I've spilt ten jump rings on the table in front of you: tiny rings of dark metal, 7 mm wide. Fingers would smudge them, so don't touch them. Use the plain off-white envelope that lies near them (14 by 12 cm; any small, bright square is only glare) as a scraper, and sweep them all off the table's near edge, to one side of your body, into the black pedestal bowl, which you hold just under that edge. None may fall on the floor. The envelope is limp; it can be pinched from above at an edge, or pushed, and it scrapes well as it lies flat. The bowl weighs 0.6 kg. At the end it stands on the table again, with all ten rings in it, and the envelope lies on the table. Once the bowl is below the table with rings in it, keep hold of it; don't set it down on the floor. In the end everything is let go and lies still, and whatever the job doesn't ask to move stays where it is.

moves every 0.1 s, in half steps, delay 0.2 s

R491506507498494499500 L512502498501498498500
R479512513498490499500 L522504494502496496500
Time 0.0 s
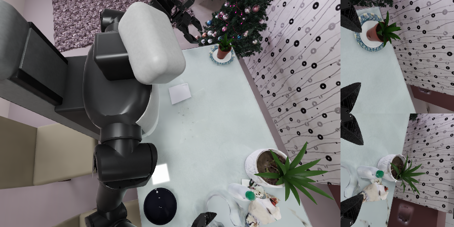C570 R544650208572558538547498412093e447663212 L546684433578558477472500404092e440675395

R455526524496480500493 L543512481501490492489
R439536535491470500493e425490542 L558518471501484487489
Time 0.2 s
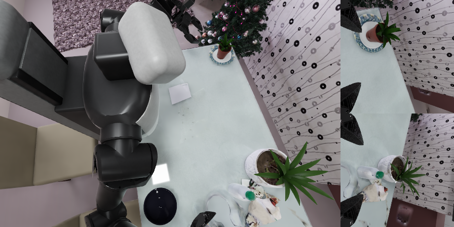C570 R543651209572558539550497413093e445664214 L547684433579558479473501404092e441675394

R420548544491462500486e405480553 L560528452496478489480
R404556546488458502489 L551534443492474492485e504514436
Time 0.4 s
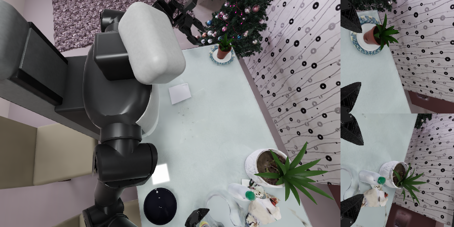C570 R538653213568559544558494419090e441664218 L552686433582555484479503402088e443677390

R398560550489456504486 L532544431489474500481e488508438
R401560553488454502490e418458549 L505556428490474509487
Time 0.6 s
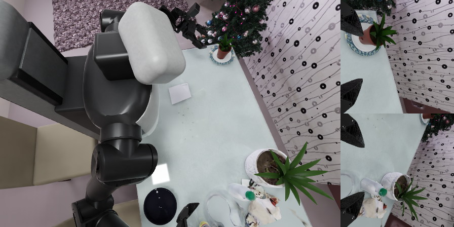C570 R530658218561560551570490429083e432663223 L557689429585552491488502401077e445679382

R403560554488452502486e409434535 L482562420489474515481
R396562553489454504490 L463566414489474521486
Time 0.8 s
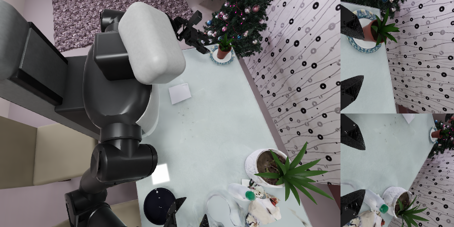C570 R520664224552563558581486443075e425661229 L559694423585553499499499400067e443680376

R397560556489454504487 L440564417493478527483
R399558557490456502491e434420517 L429556422494482528489
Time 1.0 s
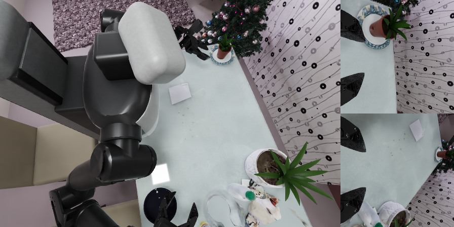C570 R510669229541566563590483459067e416654233 L557701416581558506510496401057e441680371

R397556556492460503488e440418518 L421552431497484527487
R397554556493464506492 L416550437499486528491
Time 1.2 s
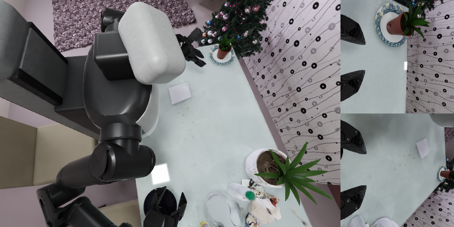C570 R503674233533569565594482471062e411650235 L552706411576564510518495402050e437679370

R403552554494470504491 L410550446500490530494
R407548554495476502494e456382496 L408548456501492529500
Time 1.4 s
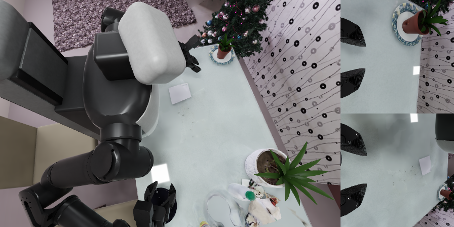C570 R490681240520572567598481490054e404640237 L543713401566573514525496403041e431677369

R406546551496482505494e465380496 L413544465504492526500
R406542551497484507500 L414544467504494526500
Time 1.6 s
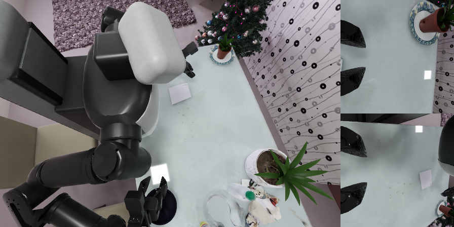C570 R482686246514574566598480501049e400631238 L534718396558580516529498404037e427676369

R417536547500490504500 L428540469501498522500
R427532543501496503500e491420500 L436534472500498520500
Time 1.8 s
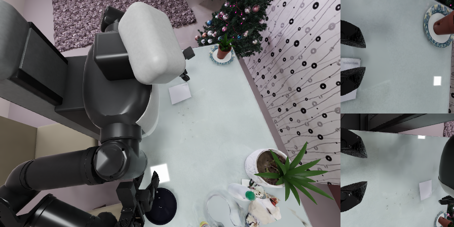C570 R473690251509575565598481508046e397620238 L525722392550584519532503405037e423674368

R442524529e495436496 L452526479502498516500
R456514520 L464520482502500512500
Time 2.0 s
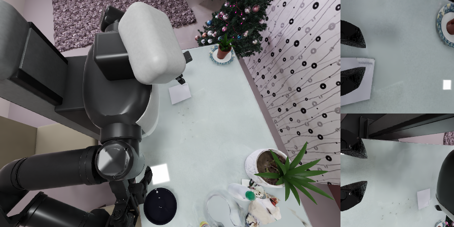C570 R466694255508575565598481511045e395613239 L518725390543588520532506406037e420672368

R481506509 L483510488
R494502504e500488496 L493504495e494496508
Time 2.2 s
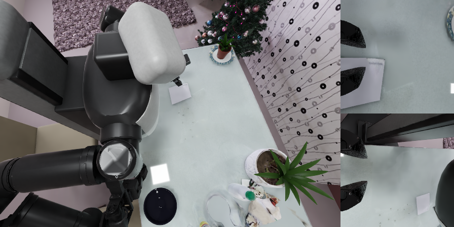C570 R461696258506576565598482511045e395608239 L514727388539590522532509406037e419672367

Re501490492 Le498498510
hold
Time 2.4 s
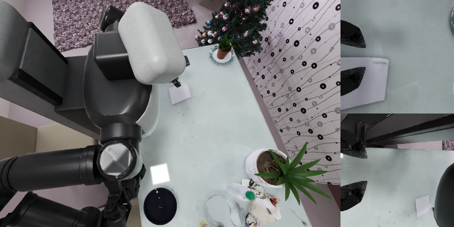C570 R459697259506575565598482511045e395607239 L513728387538590521532509406037e418671368

hold
hold
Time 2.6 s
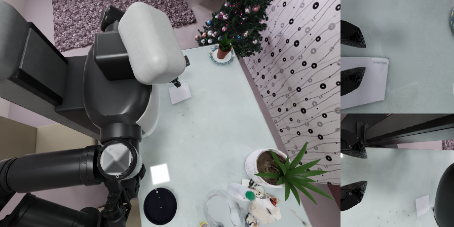C570 R459697259506575565598482511045e395606239 L513728387538590521532509406037e418671368

R503498488 L498514499500500500495
R505494478 L498526499500500500495
R512490453e520466434 L496538498499500502492
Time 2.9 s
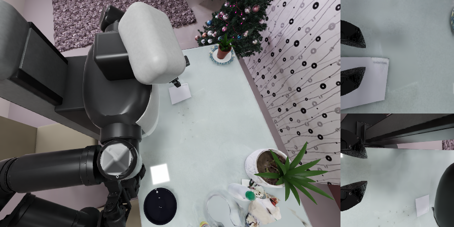C570 R459697258506575566598482511045e395606238 L513729387538590521532509406037e417671369

R516488433e531456413 L497544497499500502494e482484556
R516488409 L496538498e485482561
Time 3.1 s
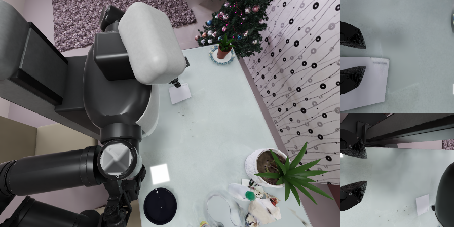C570 R461696256507575566598482511045e396605234 L513732387538590522533509406033e416670372

R521488396 L492532499
R525494391 L496516498
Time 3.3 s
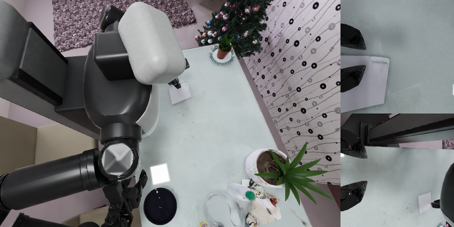C570 R462694248506575566598482511045e399601226 L513735387538590522533508406029e414668376

R526498394 L499506497e496490533
R526502400 L500500500500500500472e498488540
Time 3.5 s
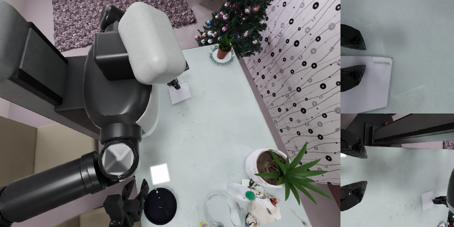C570 R465693238506575566598482511045e403600218 L513738387537590521533509406029e414667380

R526504404 L497502503500502500472
R524508414 L498502499500500500480
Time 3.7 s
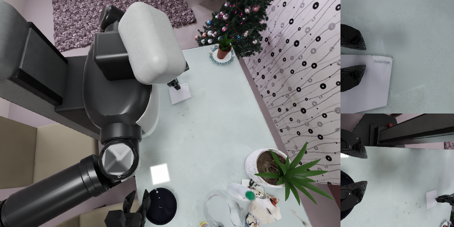C570 R467693228506575566598483511045e408601211 L513738387537590521533509406024e413667383

R523510423 L498502499500500500492
R516508444 L500500500500500500492e501492529
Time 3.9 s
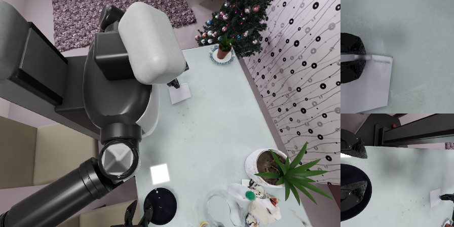C570 R469693219506575566598483511045e412602205 L512738387537590521533509406008e413666385

R512506462 L502498501500500500492e502490536
R505502483
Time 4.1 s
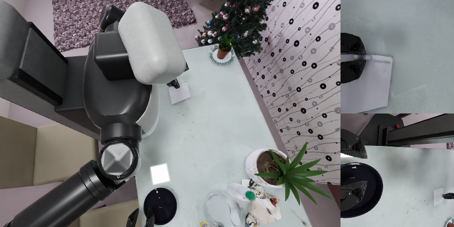C570 R471694212506575566598483511045e416603201 L512738387537590521533508406008e413666385

R504500495
L498498499
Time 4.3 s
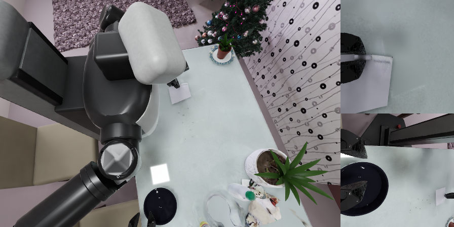C570 R472695209506575565598483511045e418604199 L513738387537590521533509406008e413665388

L498494499
L500490500
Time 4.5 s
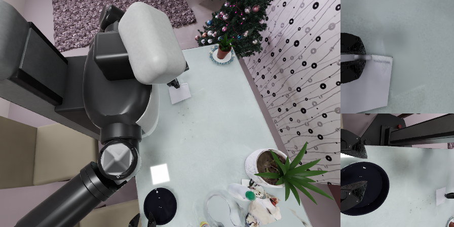C570 R472695208506575565598483511045e418604199 L512738387537590521533509406008e413665388

L502488501
L503492503e501494518
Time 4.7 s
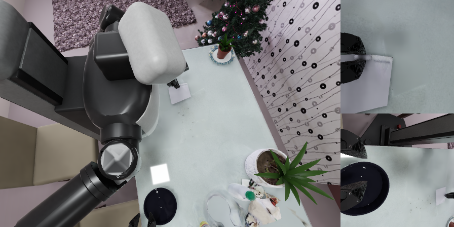C570 R472695208506575565598483511045e418604199 L512738387537590521532509406008e413665389

L503496503e501494518
hold
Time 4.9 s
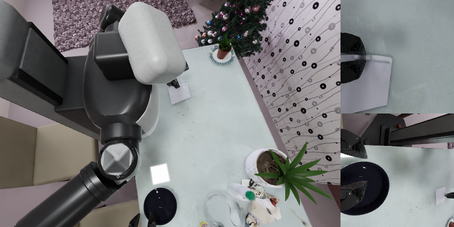C570 R472695208506575565598483511045e418604199 L512737387537590521533509406008e413665389

hold
hold
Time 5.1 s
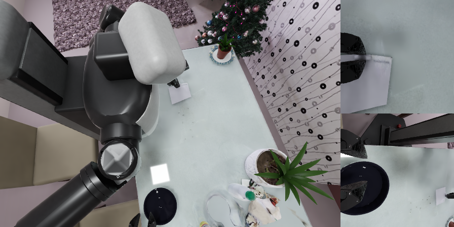C570 R472695208506575565598483511045e418604199 L513737387537590521533509406008e413664390

hold
hold
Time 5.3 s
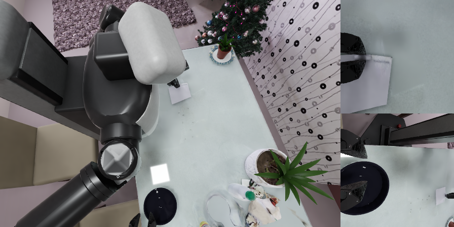C570 R472695208506575565598483511045e418604199 L513737387537590521533509406008e413664390

hold
hold
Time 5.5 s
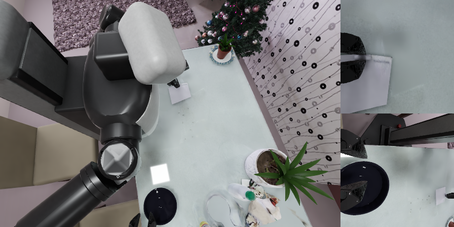C570 R472695208506575565598483511045e418604199 L512737387537590521533509406008e413664391

R498510506 L508500491500504500492
R495520511 L517500481500510500492
R492534518 L535498460496522498492
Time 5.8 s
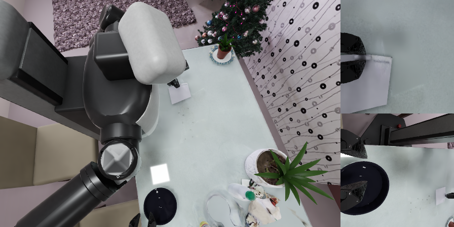C570 R472695209506575565598483511045e418605199 L512737387537590521532509406008e414665391

R490544524 L545498446493530497492
R492548525 L546498439491530496492
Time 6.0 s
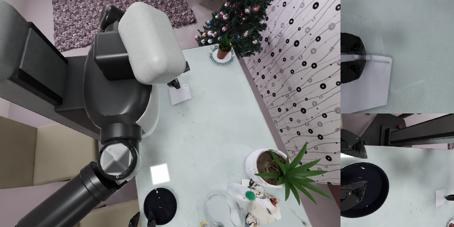C570 R472697209505575565598483512045e418606199 L514737385538590520530509405008e415665391

R498546521 L539498441488528497492
R501544513 L529498438486520498492
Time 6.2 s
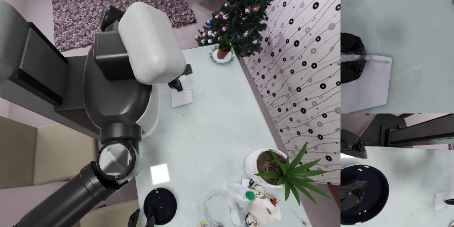C570 R470702212505576565598483512045e417610200 L519737378541591512517505402008e420667395

R500540509 L523498442486512498492
R501534507 L514498438483506499492
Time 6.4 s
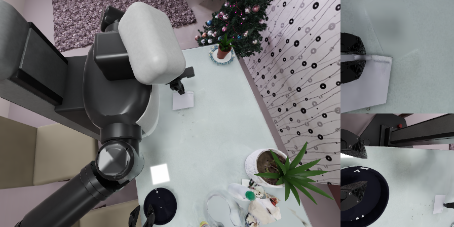C570 R470707214505575565598483512045e416613201 L522737372542591504509500400008e424668396

R502526505 L509498439481500498492
R501514503500502500460 L506498440479496498492
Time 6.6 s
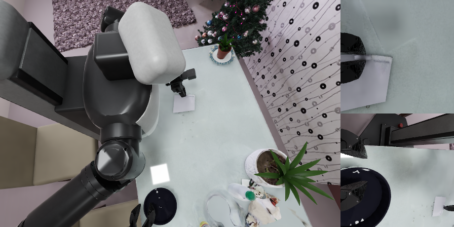C570 R470710215505575566598483512045e417616202 L524737366542591498505495400008e426669396

R500506500500502500460 L506500441479494498492
R498502499500502500465 L503502442480494500492
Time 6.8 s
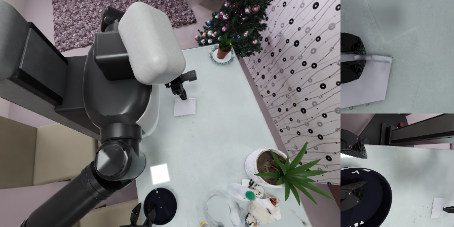C570 R470712216505575566598483512040e417618202 L525737360543590492506488401008e426670394

R498502499500502500484 L501500442480494500492
R498502499500500500492 L505498439481492498492
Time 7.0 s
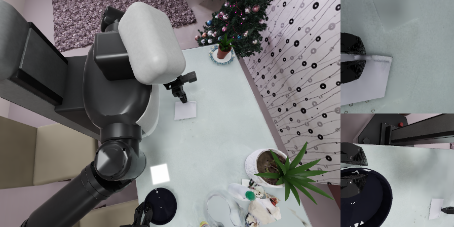C570 R470713216506575566598482512012e417619202 L525737355544589486508481402008e425671392

R498502499500500500492 L504500441484492497492
R500502500500500500492 L503500438486494498492e496502485
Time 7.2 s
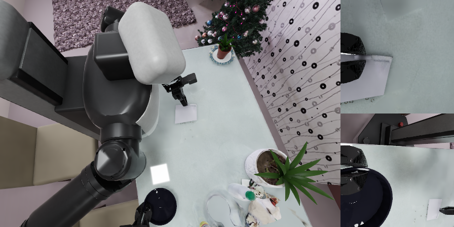C570 R470713216506575566598482512009e417619202 L525736349544588481510475404008e425671389

L505500439487494499492e502504490
R500494500 L509500439489500500492
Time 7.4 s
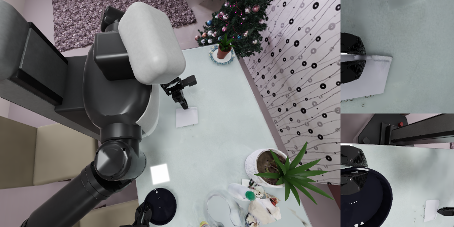C570 R470713216506575566598482512009e417619202 L526736343546586478513469406008e424672387

R500486500 L515500441492502499492
R500470500 L523498442496504498492
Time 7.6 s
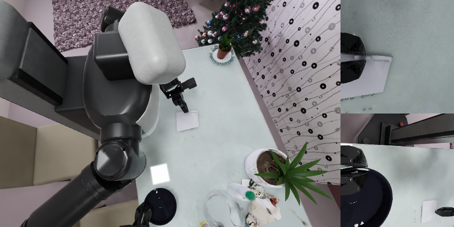C570 R470713216506575566598482511009e417618202 L526737337546585475514465407008e424672386

R504456500 L524498440498508499492e543518492
R504462500e488478508 L521496450498508499492e541514505
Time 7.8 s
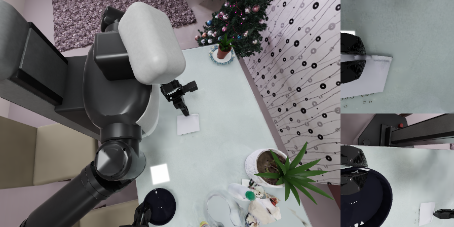C570 R469712215505575565598483511009e416617202 L528737332546585473513463408008e426674383

R504472502e490486509 L515498465501506498492
R506482502 L508498482
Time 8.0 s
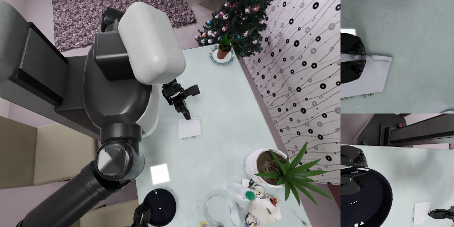C570 R469708215505575566598483512009e416615202 L530737326545584471511463408008e430675382

R508488501 L506496492
R504494500 L504498500
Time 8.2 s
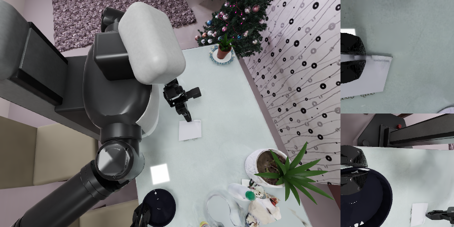C570 R469706215505575565598484511009e415614203 L531737323545584471509463408008e432676382

R506494502
R506494502
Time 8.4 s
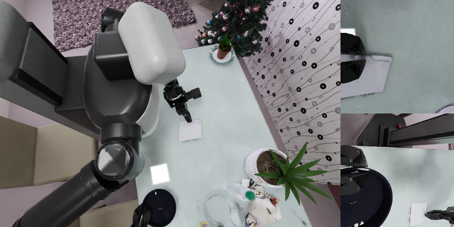C570 R469706215505575565598483511009e415613203 L531737323545584471509463408008e433676382

R506494502
R504494502
R502496501
hold
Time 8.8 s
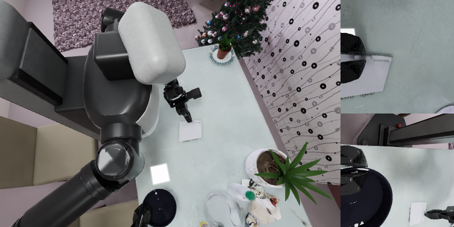C570 R470706215506575566598483511009e415613203 L531736323545584471509463408008e433676382

hold
hold
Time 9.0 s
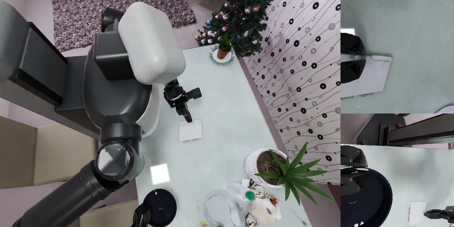C570 R470705215506575566598482512009e415613203 L531736323545584471509463408008e433676382

R491500507 L506500507500506500492
R479500513 L512500514500512500492
R453500528 L529500530503524499492
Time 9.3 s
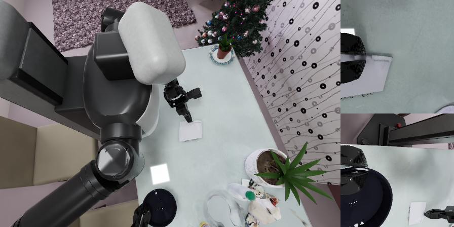C570 R470705216506575566598482511009e414613203 L531736322545584470508463408008e433677382

R435500539500498500492 L541500537504532500492e587502566
R415500555499496502492 L561500541507540499492e618496569
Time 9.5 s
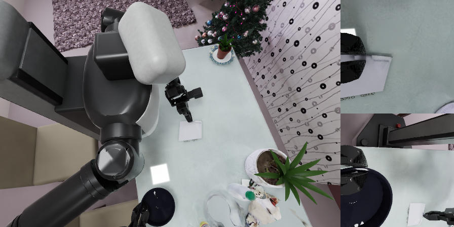C570 R467705217506575566598482512009e412613205 L532736323543584467502462407008e437677385

R406500562500496500492 L567500536508548497492
R402500565500496500492 L573498523509550495492
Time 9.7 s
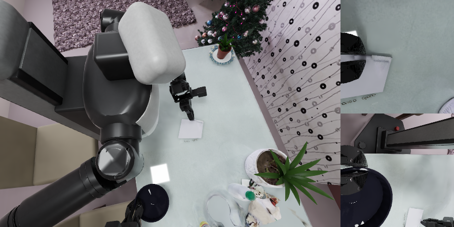C570 R460705222505576565598482513009e408612210 L536737326538585462490463408008e446677391

R403500563 L573500517511550494492
R405500564502498501492 L569498502511552494492
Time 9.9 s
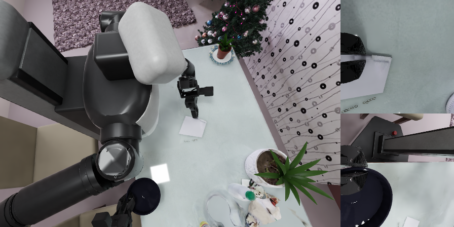C570 R450705228504576565597482515009e403611218 L542737328531585457474465410008e459675397

R403500563502496501492 L569498497511552494492e641434532
R405500559e479488565 L565500485512552492492e634426519
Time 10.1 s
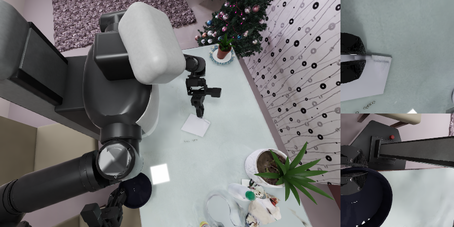C570 R440705234503576565597482517009e399610226 L549737328525586455457468416008e473672401

R407502560499498502492e484476556 L565502485515550491492
R409506554 L557502468512552492492
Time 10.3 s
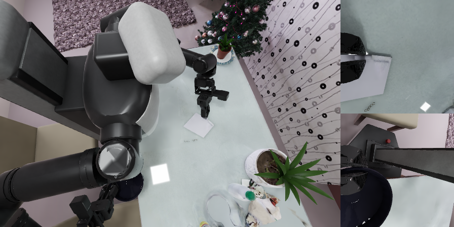C570 R430705241502575566597482518009e397610233 L556736327518586453441471424008e487665403

R410512552499496502492 L559502460511552490492
R423528543 L550502450510550487492
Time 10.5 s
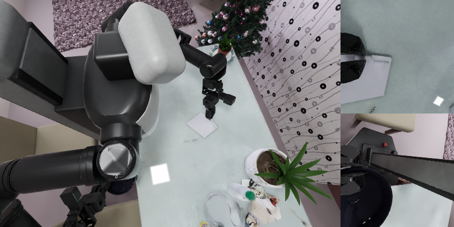C570 R421705247501575566597482519009e395607238 L562736324512588453428476435008e498658402

R428544541 L544504443510546487492
R452566531 L526504439507534490492
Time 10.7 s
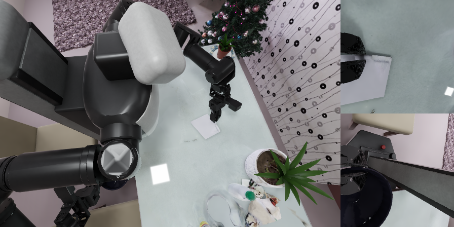C570 R414708251501576565596482520009e395602239 L568736319508588454416481449008e508652398

R478584521503498499492 L510502441506522492492
R495600511e512556457 L481504453503510497492
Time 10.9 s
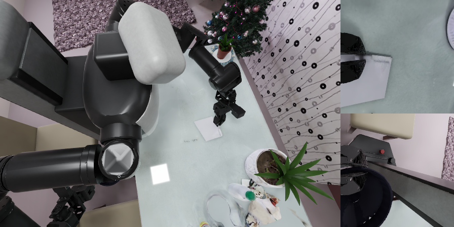C570 R407713254499576565596483521009e395602240 L572736313505589455409486462008e514648392

R504602506e519548441 L460500457499504502492
R494594508 L444500467496500509492
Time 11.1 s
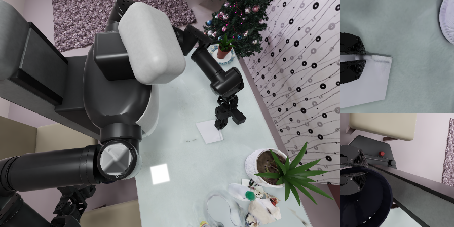C570 R405722255500576565596483521009e395608238 L572737308504590457406489467008e516648388

R490594513 L442498468494500513492
R502596505e531566454 L445498472494500513492
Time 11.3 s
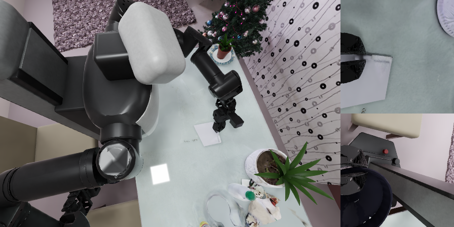C570 R405732255500576565596482521009e397613233 L568737304503590457406487468008e516649387

R503596503e537564449 L445498472494500513492e483524495
R500578509 L445498472494500513492e483524495
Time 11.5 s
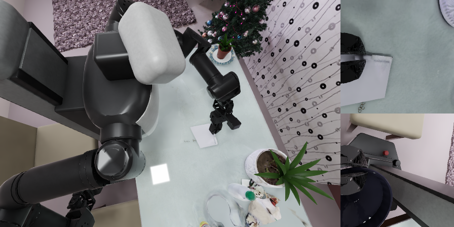C570 R405742255500576565596482521009e399620230 L562737302498590455407483468008e515650386

R503570514 L442498468494500513492
R530552511 L443498471494502513492
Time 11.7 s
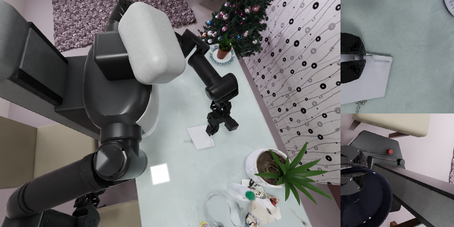C570 R406751255500576565596482521009e403626225 L557737299495589454408478468008e513652386

R547534512e520528485 L443496471494502513492
R560514517e513512484 L441496470494502513492
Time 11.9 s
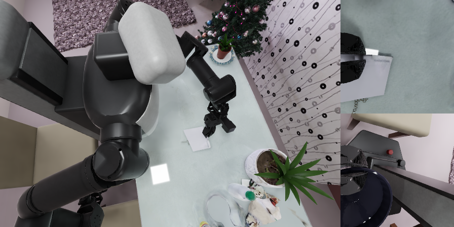C570 R406756256500576565596482521009e405631225 L552737297492588453408475469008e512653385

R558504521 L439498469494500513492
R558500523 L433498469494500515492
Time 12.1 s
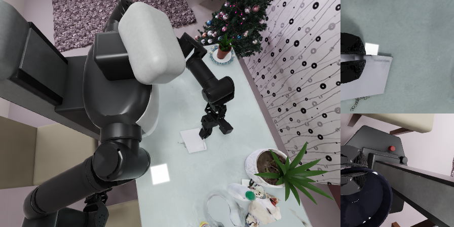C570 R413760257500576565596482521009e407635224 L545737294486586452410469470008e511655384

R559500519 L427498466493502517492
R548500514e508502486 L426498464493502517492
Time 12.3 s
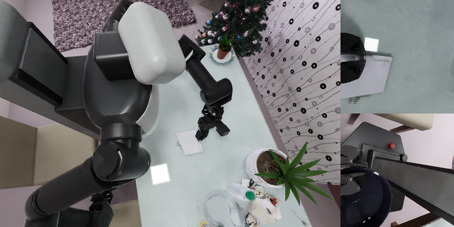C570 R418760259499576565596483521009e407635223 L539737291482585450411464471008e509657383

R537502510e511500481 L426498464495502517492
R512498507 L424496465494502519492
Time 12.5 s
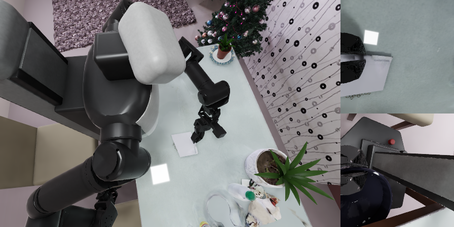C570 R424760260500576565596482521009e408636223 L532737288477583449413459472008e508659382

R495500507 L426496466492500518492e487514490
R497500503 L427498468493500517492e487512494
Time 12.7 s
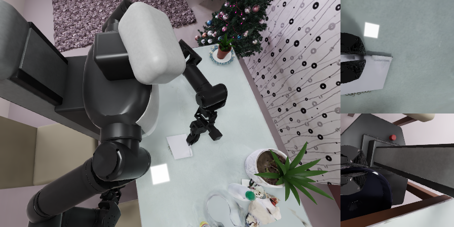C570 R428760261500576565596482521009e408636222 L524737285471580448416453474008e506661381

L427504473495502515492
Re506494485 L424502469497502518492
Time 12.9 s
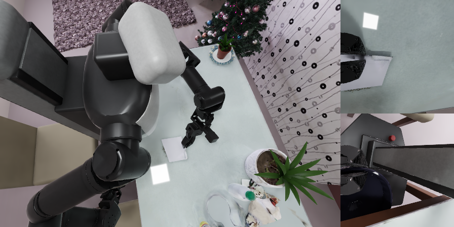C570 R428760261500576566596482521009e408636222 L517736281466577445419447475008e504663380

Re507494483 L420500468496502520492
R497498503 L425500467495500517492
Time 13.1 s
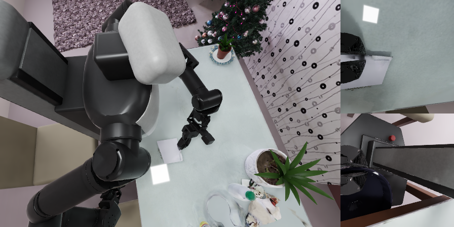C570 R428760261500576565596482521009e409636221 L510736278462574444422442477008e503664379

R497500503 L428500471495500515492
L444498478496500514492e495504496
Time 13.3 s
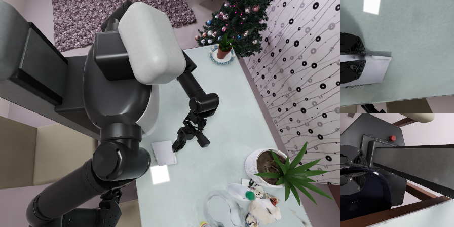C570 R428760261499576565596482522009e409636220 L502736275457571444425437478008e500666377

L461498483496500509492e504496500
L487506499
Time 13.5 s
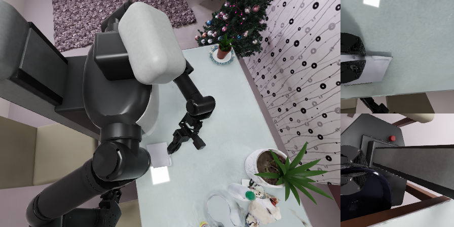C570 R428760261499576566596482522009e409636220 L497736273454568443428434479008e498668375

L495504502
hold
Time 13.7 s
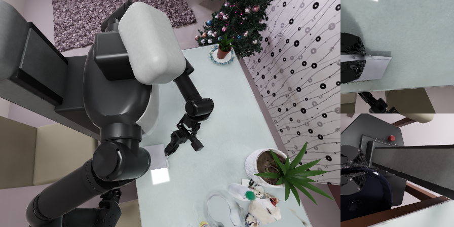C570 R427760262499575566596482522009e409635220 L492736271452565442431431480008e499668375

hold
hold
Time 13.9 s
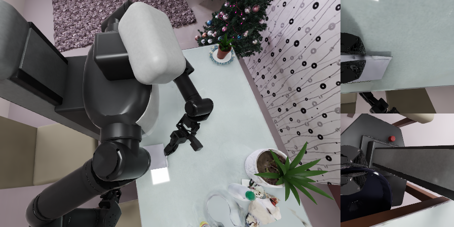C570 R427760262499575566596482522009e409635220 L492736271451565442431431480008e499668375

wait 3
L488500497
L477500492499502502492
L461498483
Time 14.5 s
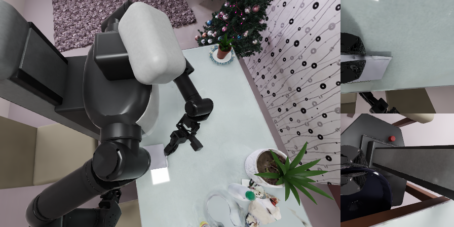C570 R427760262499575566596482522009e409635220 L492736271451565442431431480008e499668375

L455498478498504504492
L450496479498506506492e499502487
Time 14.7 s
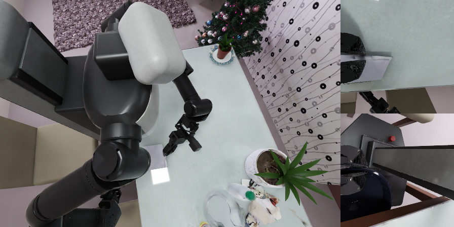C570 R427760262499575566596482522009e409635220 L490737270451565442431431480008e498668375

L458496482498506504492e505498489
L466502488
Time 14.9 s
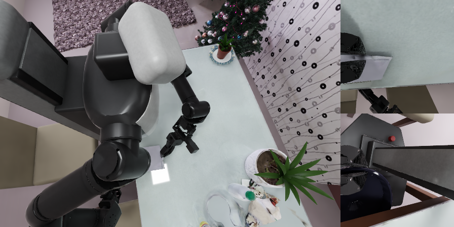C570 R427760262499575566596482522009e409635220 L485736268450564442432429481008e497669374

L467500486
L463496484498502504492
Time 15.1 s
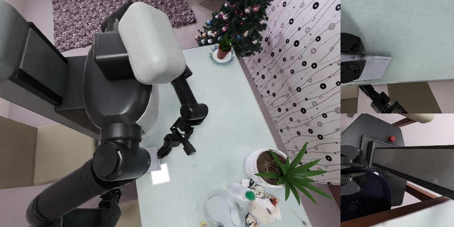C570 R427760262499575566596482522009e409635220 L482736267448564443432429482008e497669373

L462496486
L464498487
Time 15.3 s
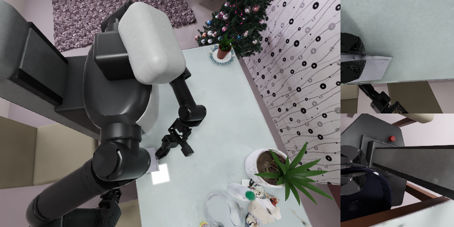C570 R427760262499575566596482522009e409635220 L479737265448564443432429483008e496670372

L464498489498500504492e494504498
L466496488e498500499
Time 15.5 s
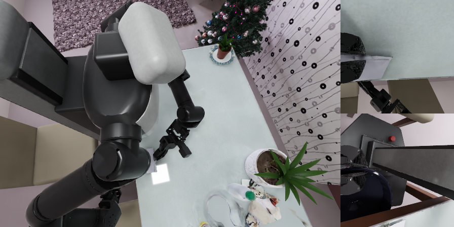C570 R427760262499575566596482522009e409635220 L476737264447563443432428483008e494671371

L475502493
L485500495
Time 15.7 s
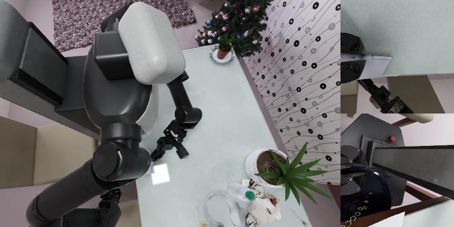C570 R427760262499575566596482522009e409635220 L472736263447562443434427483008e494671371

L491496496
L496496498
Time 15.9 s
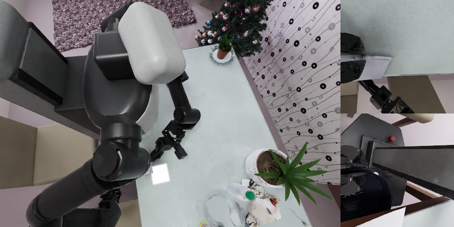C570 R427760261499575566596482522009e409635220 L471737262447562443433427483008e493671371

L497496497
L497496497
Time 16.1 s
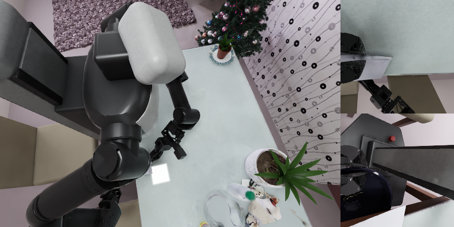C570 R427760261499575566596482522009e409635220 L470737262447562443433427483008e493672371

L496498498
hold
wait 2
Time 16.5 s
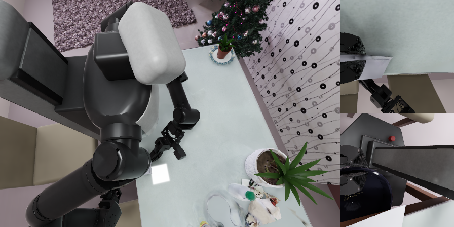C570 R427760261499575566596482522009e409635220 L470736262446562443433427483008e493672371

hold
R489500495 L509500504
R477500492 L520500509501498498492
R449500482 L544502519502498494492
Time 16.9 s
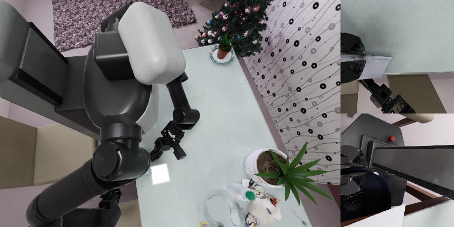C570 R427760261499575566596482522009e409635220 L470736262446562443434427483008e493672371

R433500478 L560502528503496493492
R422498473 L573500532502494490492
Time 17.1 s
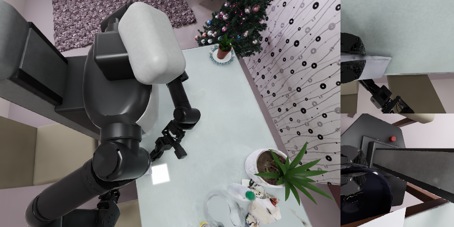C570 R425760260500575566596481521009e409635219 L471736263447562443433428483008e494671372

R422496475 L576502535503494488492
R433482478 L574504534503496488492
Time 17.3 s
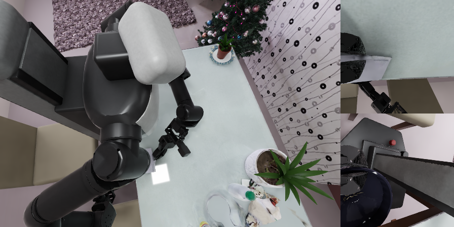C570 R419760258500576566596481521009e409634218 L477736266449564442432429482008e496670374

R445472481 L569504532504496491492
R468448484 L553504523503496493492
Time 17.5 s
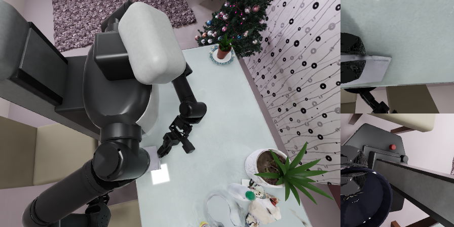C570 R412759255500575566596481521009e409632217 L484736269453567442429432480008e498668377

R484430487 L539502517
R494414489 L518502508501500498520
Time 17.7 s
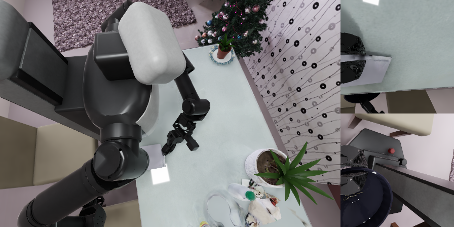C570 R407756254500575566596482521009e408629217 L490737272455568442428434478008e500667379

R494410489e491408485 L511502505501500498520
R493406491e495406487 L504502502500500500517
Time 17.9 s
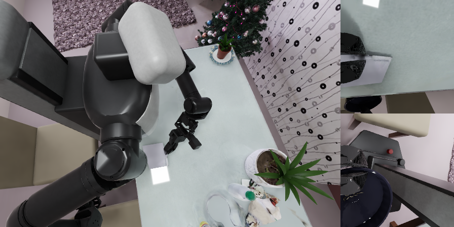C570 R407748253500575566596482521009e406622216 L493737273456569442427435478009e501666379

R491406490 L502502501500500500507
R491406490 L506492507
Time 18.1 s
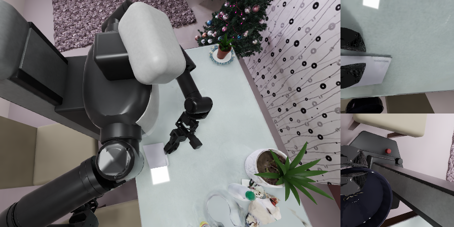C570 R407739252501575566596481521009e405613215 L493737273456569442427435478023e501666379

R493406491 L509484510e514486513
R503406488 L517462516500498500506e519480521
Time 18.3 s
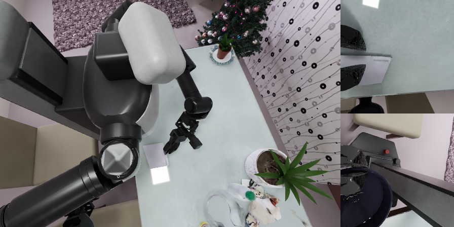C570 R407730251500575566596482521009e405604214 L493737273456569443427435478027e501665380

R511408485 L524450526501500498506
R531424483 L533440538501500498508
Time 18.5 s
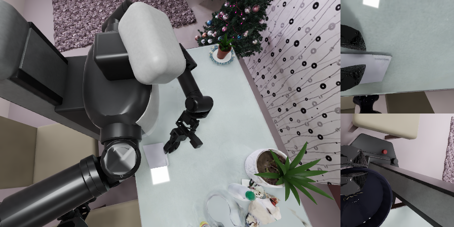C570 R407721250500575566596482521009e406595215 L494734274456569442427435478028e502664381

R543438481 L542434544499500497505
R566462478499500502492 L551444553
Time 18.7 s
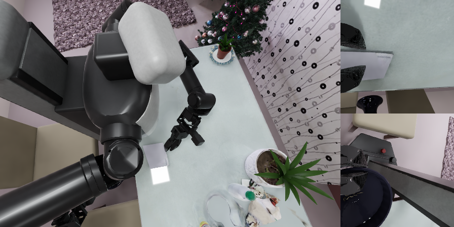C570 R409712249500575566596482521009e407587215 L496729277456569443427435477032e504662384

R575476478 L553452558
R584492477498500499492 L550462556e527450549
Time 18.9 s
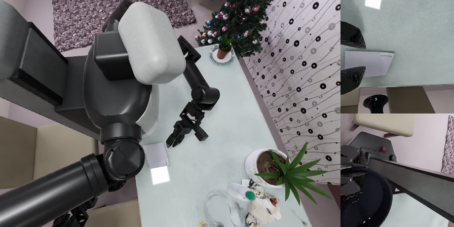C570 R415707247500575566596482520009e410582214 L499723282456569443427435478035e506659388

R583498479 L545466552e526448546
R583500479500500500492 L533480540
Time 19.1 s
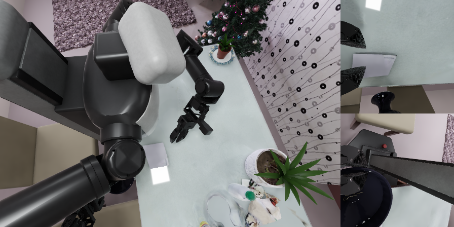C570 R424705245500575566597483519009e413581210 L504718287456569442427435478035e508656392

R585500480 L521486527
R580502480 L508492512
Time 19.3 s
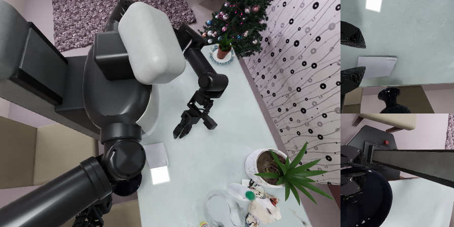C570 R432705243501576565597483519009e416581206 L508715292457569442427436478035e510651396

R580500480500500500492 L506498507
R580500482 Le510482507
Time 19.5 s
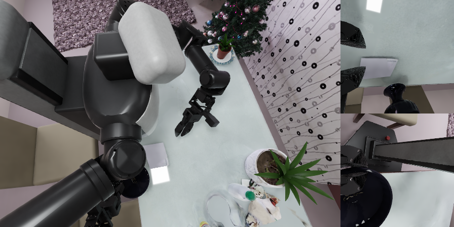C570 R441705241501575566597483518009e420581202 L510714294457569442427436478035e511649397

R580502482 Le512478507
R577502483498500499492 L500502504
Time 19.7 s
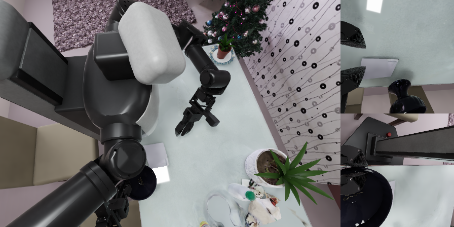C570 R449705239502575566597483517009e424582198 L510714294457569442427436478035e511649398

R578500481
R563508486
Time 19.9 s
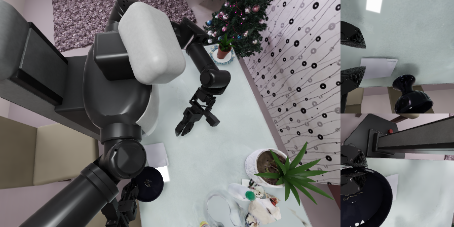C570 R457705238502575566597483517009e428583195 L510714294457569442427436478035e512647398

R551518487
R526530491
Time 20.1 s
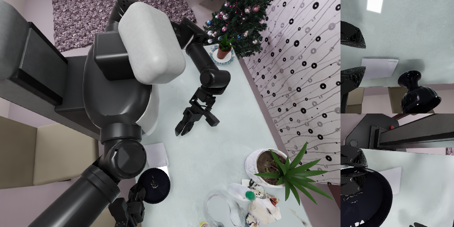C570 R465705236502575566597483516009e432584193 L510714295456569443427436478035e512647398

R513534495e506534487 Le509484504
R501530498e499530493 Le509484504
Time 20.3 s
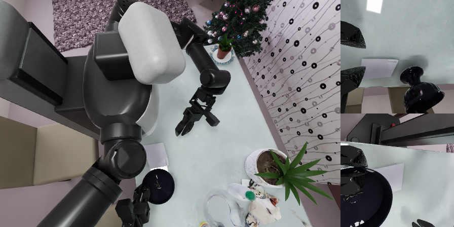C570 R468707236502575566597483516009e434586191 L510714295457569443427436478035e512647398

R503524499 L500502504
R503514499
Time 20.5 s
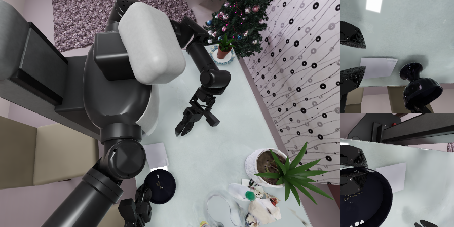C570 R469711235502576565597483517009e435589189 L510714294457569442427436478035e513646399

R503506497
R502504494
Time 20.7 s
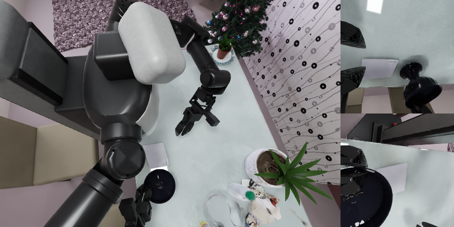C570 R469712235502575566597483517009e435591189 L510714295457570443427436478035e513645399

R502504494
R502504494
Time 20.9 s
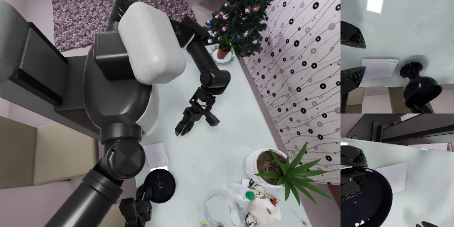C570 R469713236502575566597483516009e436591188 L510714295457569443427436478035e513645399

R501504494
R501504494
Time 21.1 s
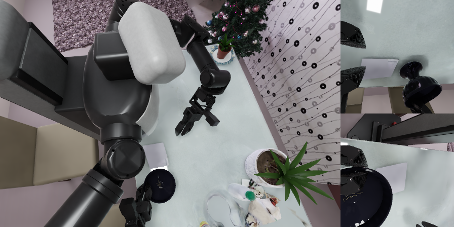C570 R469713236502575566597483517009e436591188 L510714295457569443427436478035e513645399

R500502496
R500502496
R502502496
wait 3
R501502498500502500525
R501502498500502500525
R498500499500500500521
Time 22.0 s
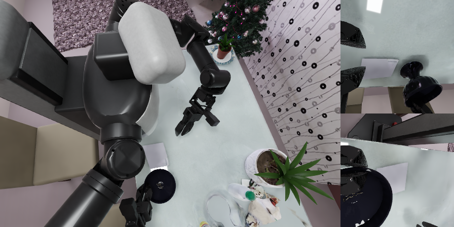C570 R470713235502575566597483517010e436591188 L510714295457569443427436478035e513645399

R497496507503500499508
R497496507
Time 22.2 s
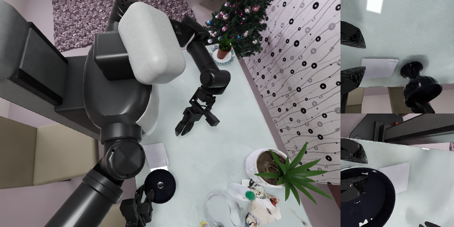C570 R470714234503576565597483516028e436591188 L510714295457569443427436478035e513645399

R498498504
hold
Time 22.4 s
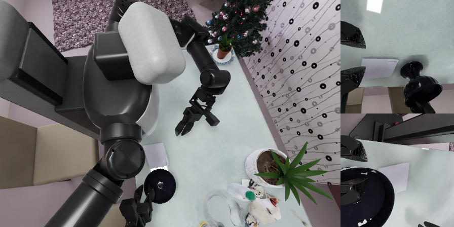C570 R470713235503576565597482516032e436592188 L510714295457569443427436478035e513645399

hold
R499488497
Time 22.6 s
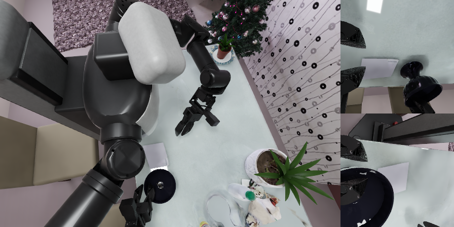C570 R470713235503576566597482516032e435591188 L510714295457569443427436478035e513645399

R501480494
R497458486
R496442479
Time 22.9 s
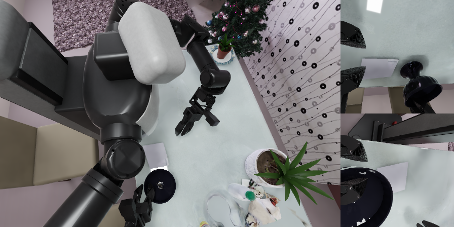C570 R470712235503575566597482516032e435591189 L510714295457569443427436478035e513645399

R486434468496500509500
R476432459495500515500
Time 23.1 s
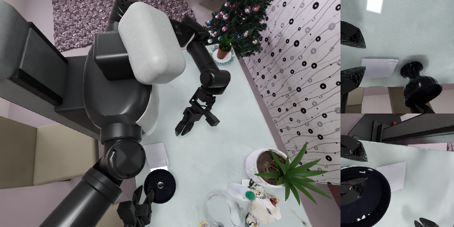C570 R469707234503575566597482516032e434587190 L510714295457569443427436478035e513645399

R466440457496498520500
R461452455495500522500
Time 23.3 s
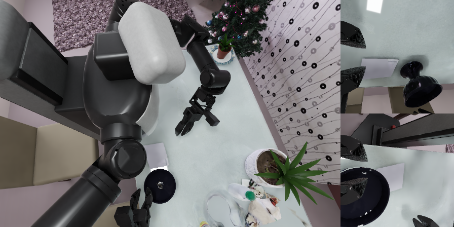C570 R468700230500576566598486516032e433582192 L510714295457569443427436478035e513645399

R469468467497500518500e509470508
R478480475497500512500e503482508
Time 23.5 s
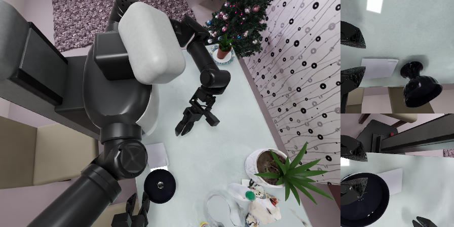C570 R465694227495576565598493517032e435577194 L510714295457569443427436478035e513645399

R491490490
R496496494
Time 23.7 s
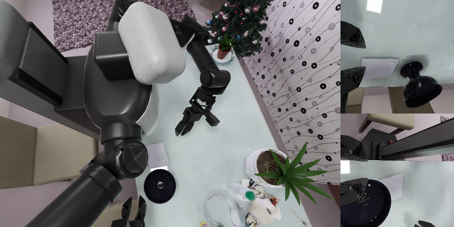C570 R462691224490576564599498517032e436574194 L510714295457569443427436478035e513645399

hold
hold
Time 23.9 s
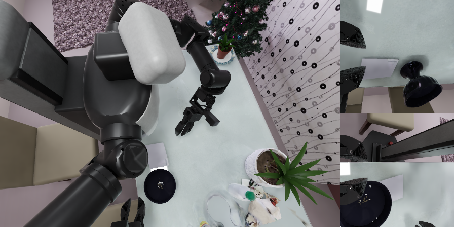C570 R461690223490576564599499517032e436573195 L510714295457569443427436478035e513645399

hold
hold
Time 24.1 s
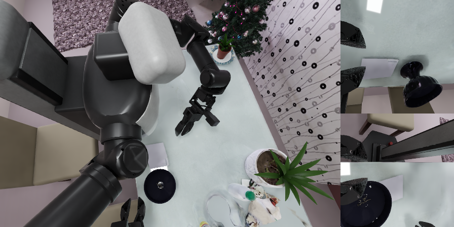C570 R461690223490576564599499517032e436573195 L510714295457569443427436478035e513645399

hold
hold
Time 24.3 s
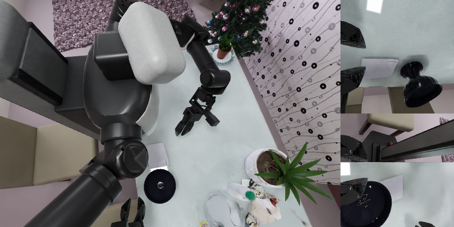C570 R461690223490576564599499517032e436573195 L510714295457569443427436478035e513645399

hold
hold
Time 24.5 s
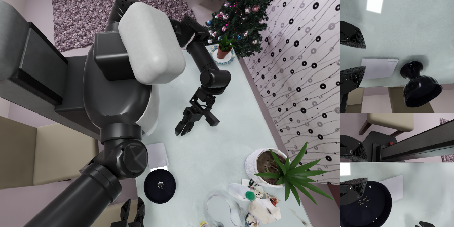C570 R461690223490576564599500517032e436573195 L510714295457569443427436478035e513645399

hold
hold
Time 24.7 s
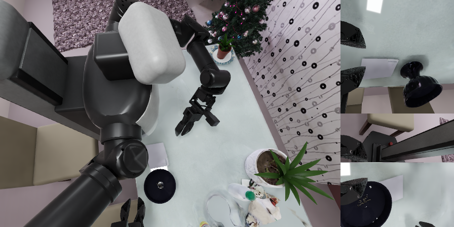C570 R461690223490576564599500517032e436573195 L510714295457569443427436478035e513645399

hold
hold
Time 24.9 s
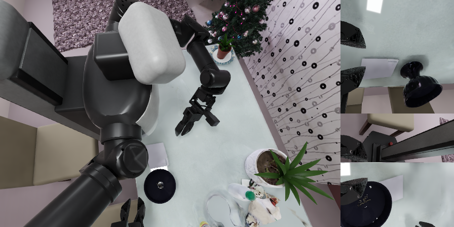C570 R461690223490576564599500517032e436573195 L510714295457569443427436478035e513645399

hold
hold
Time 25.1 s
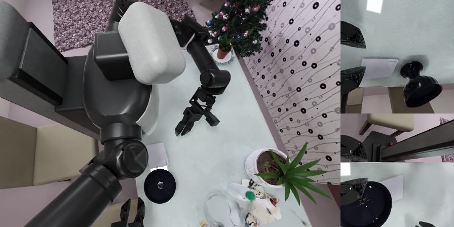C570 R461690223490576564599500517032e436573195 L510714295457569443427436478035e513645399

done
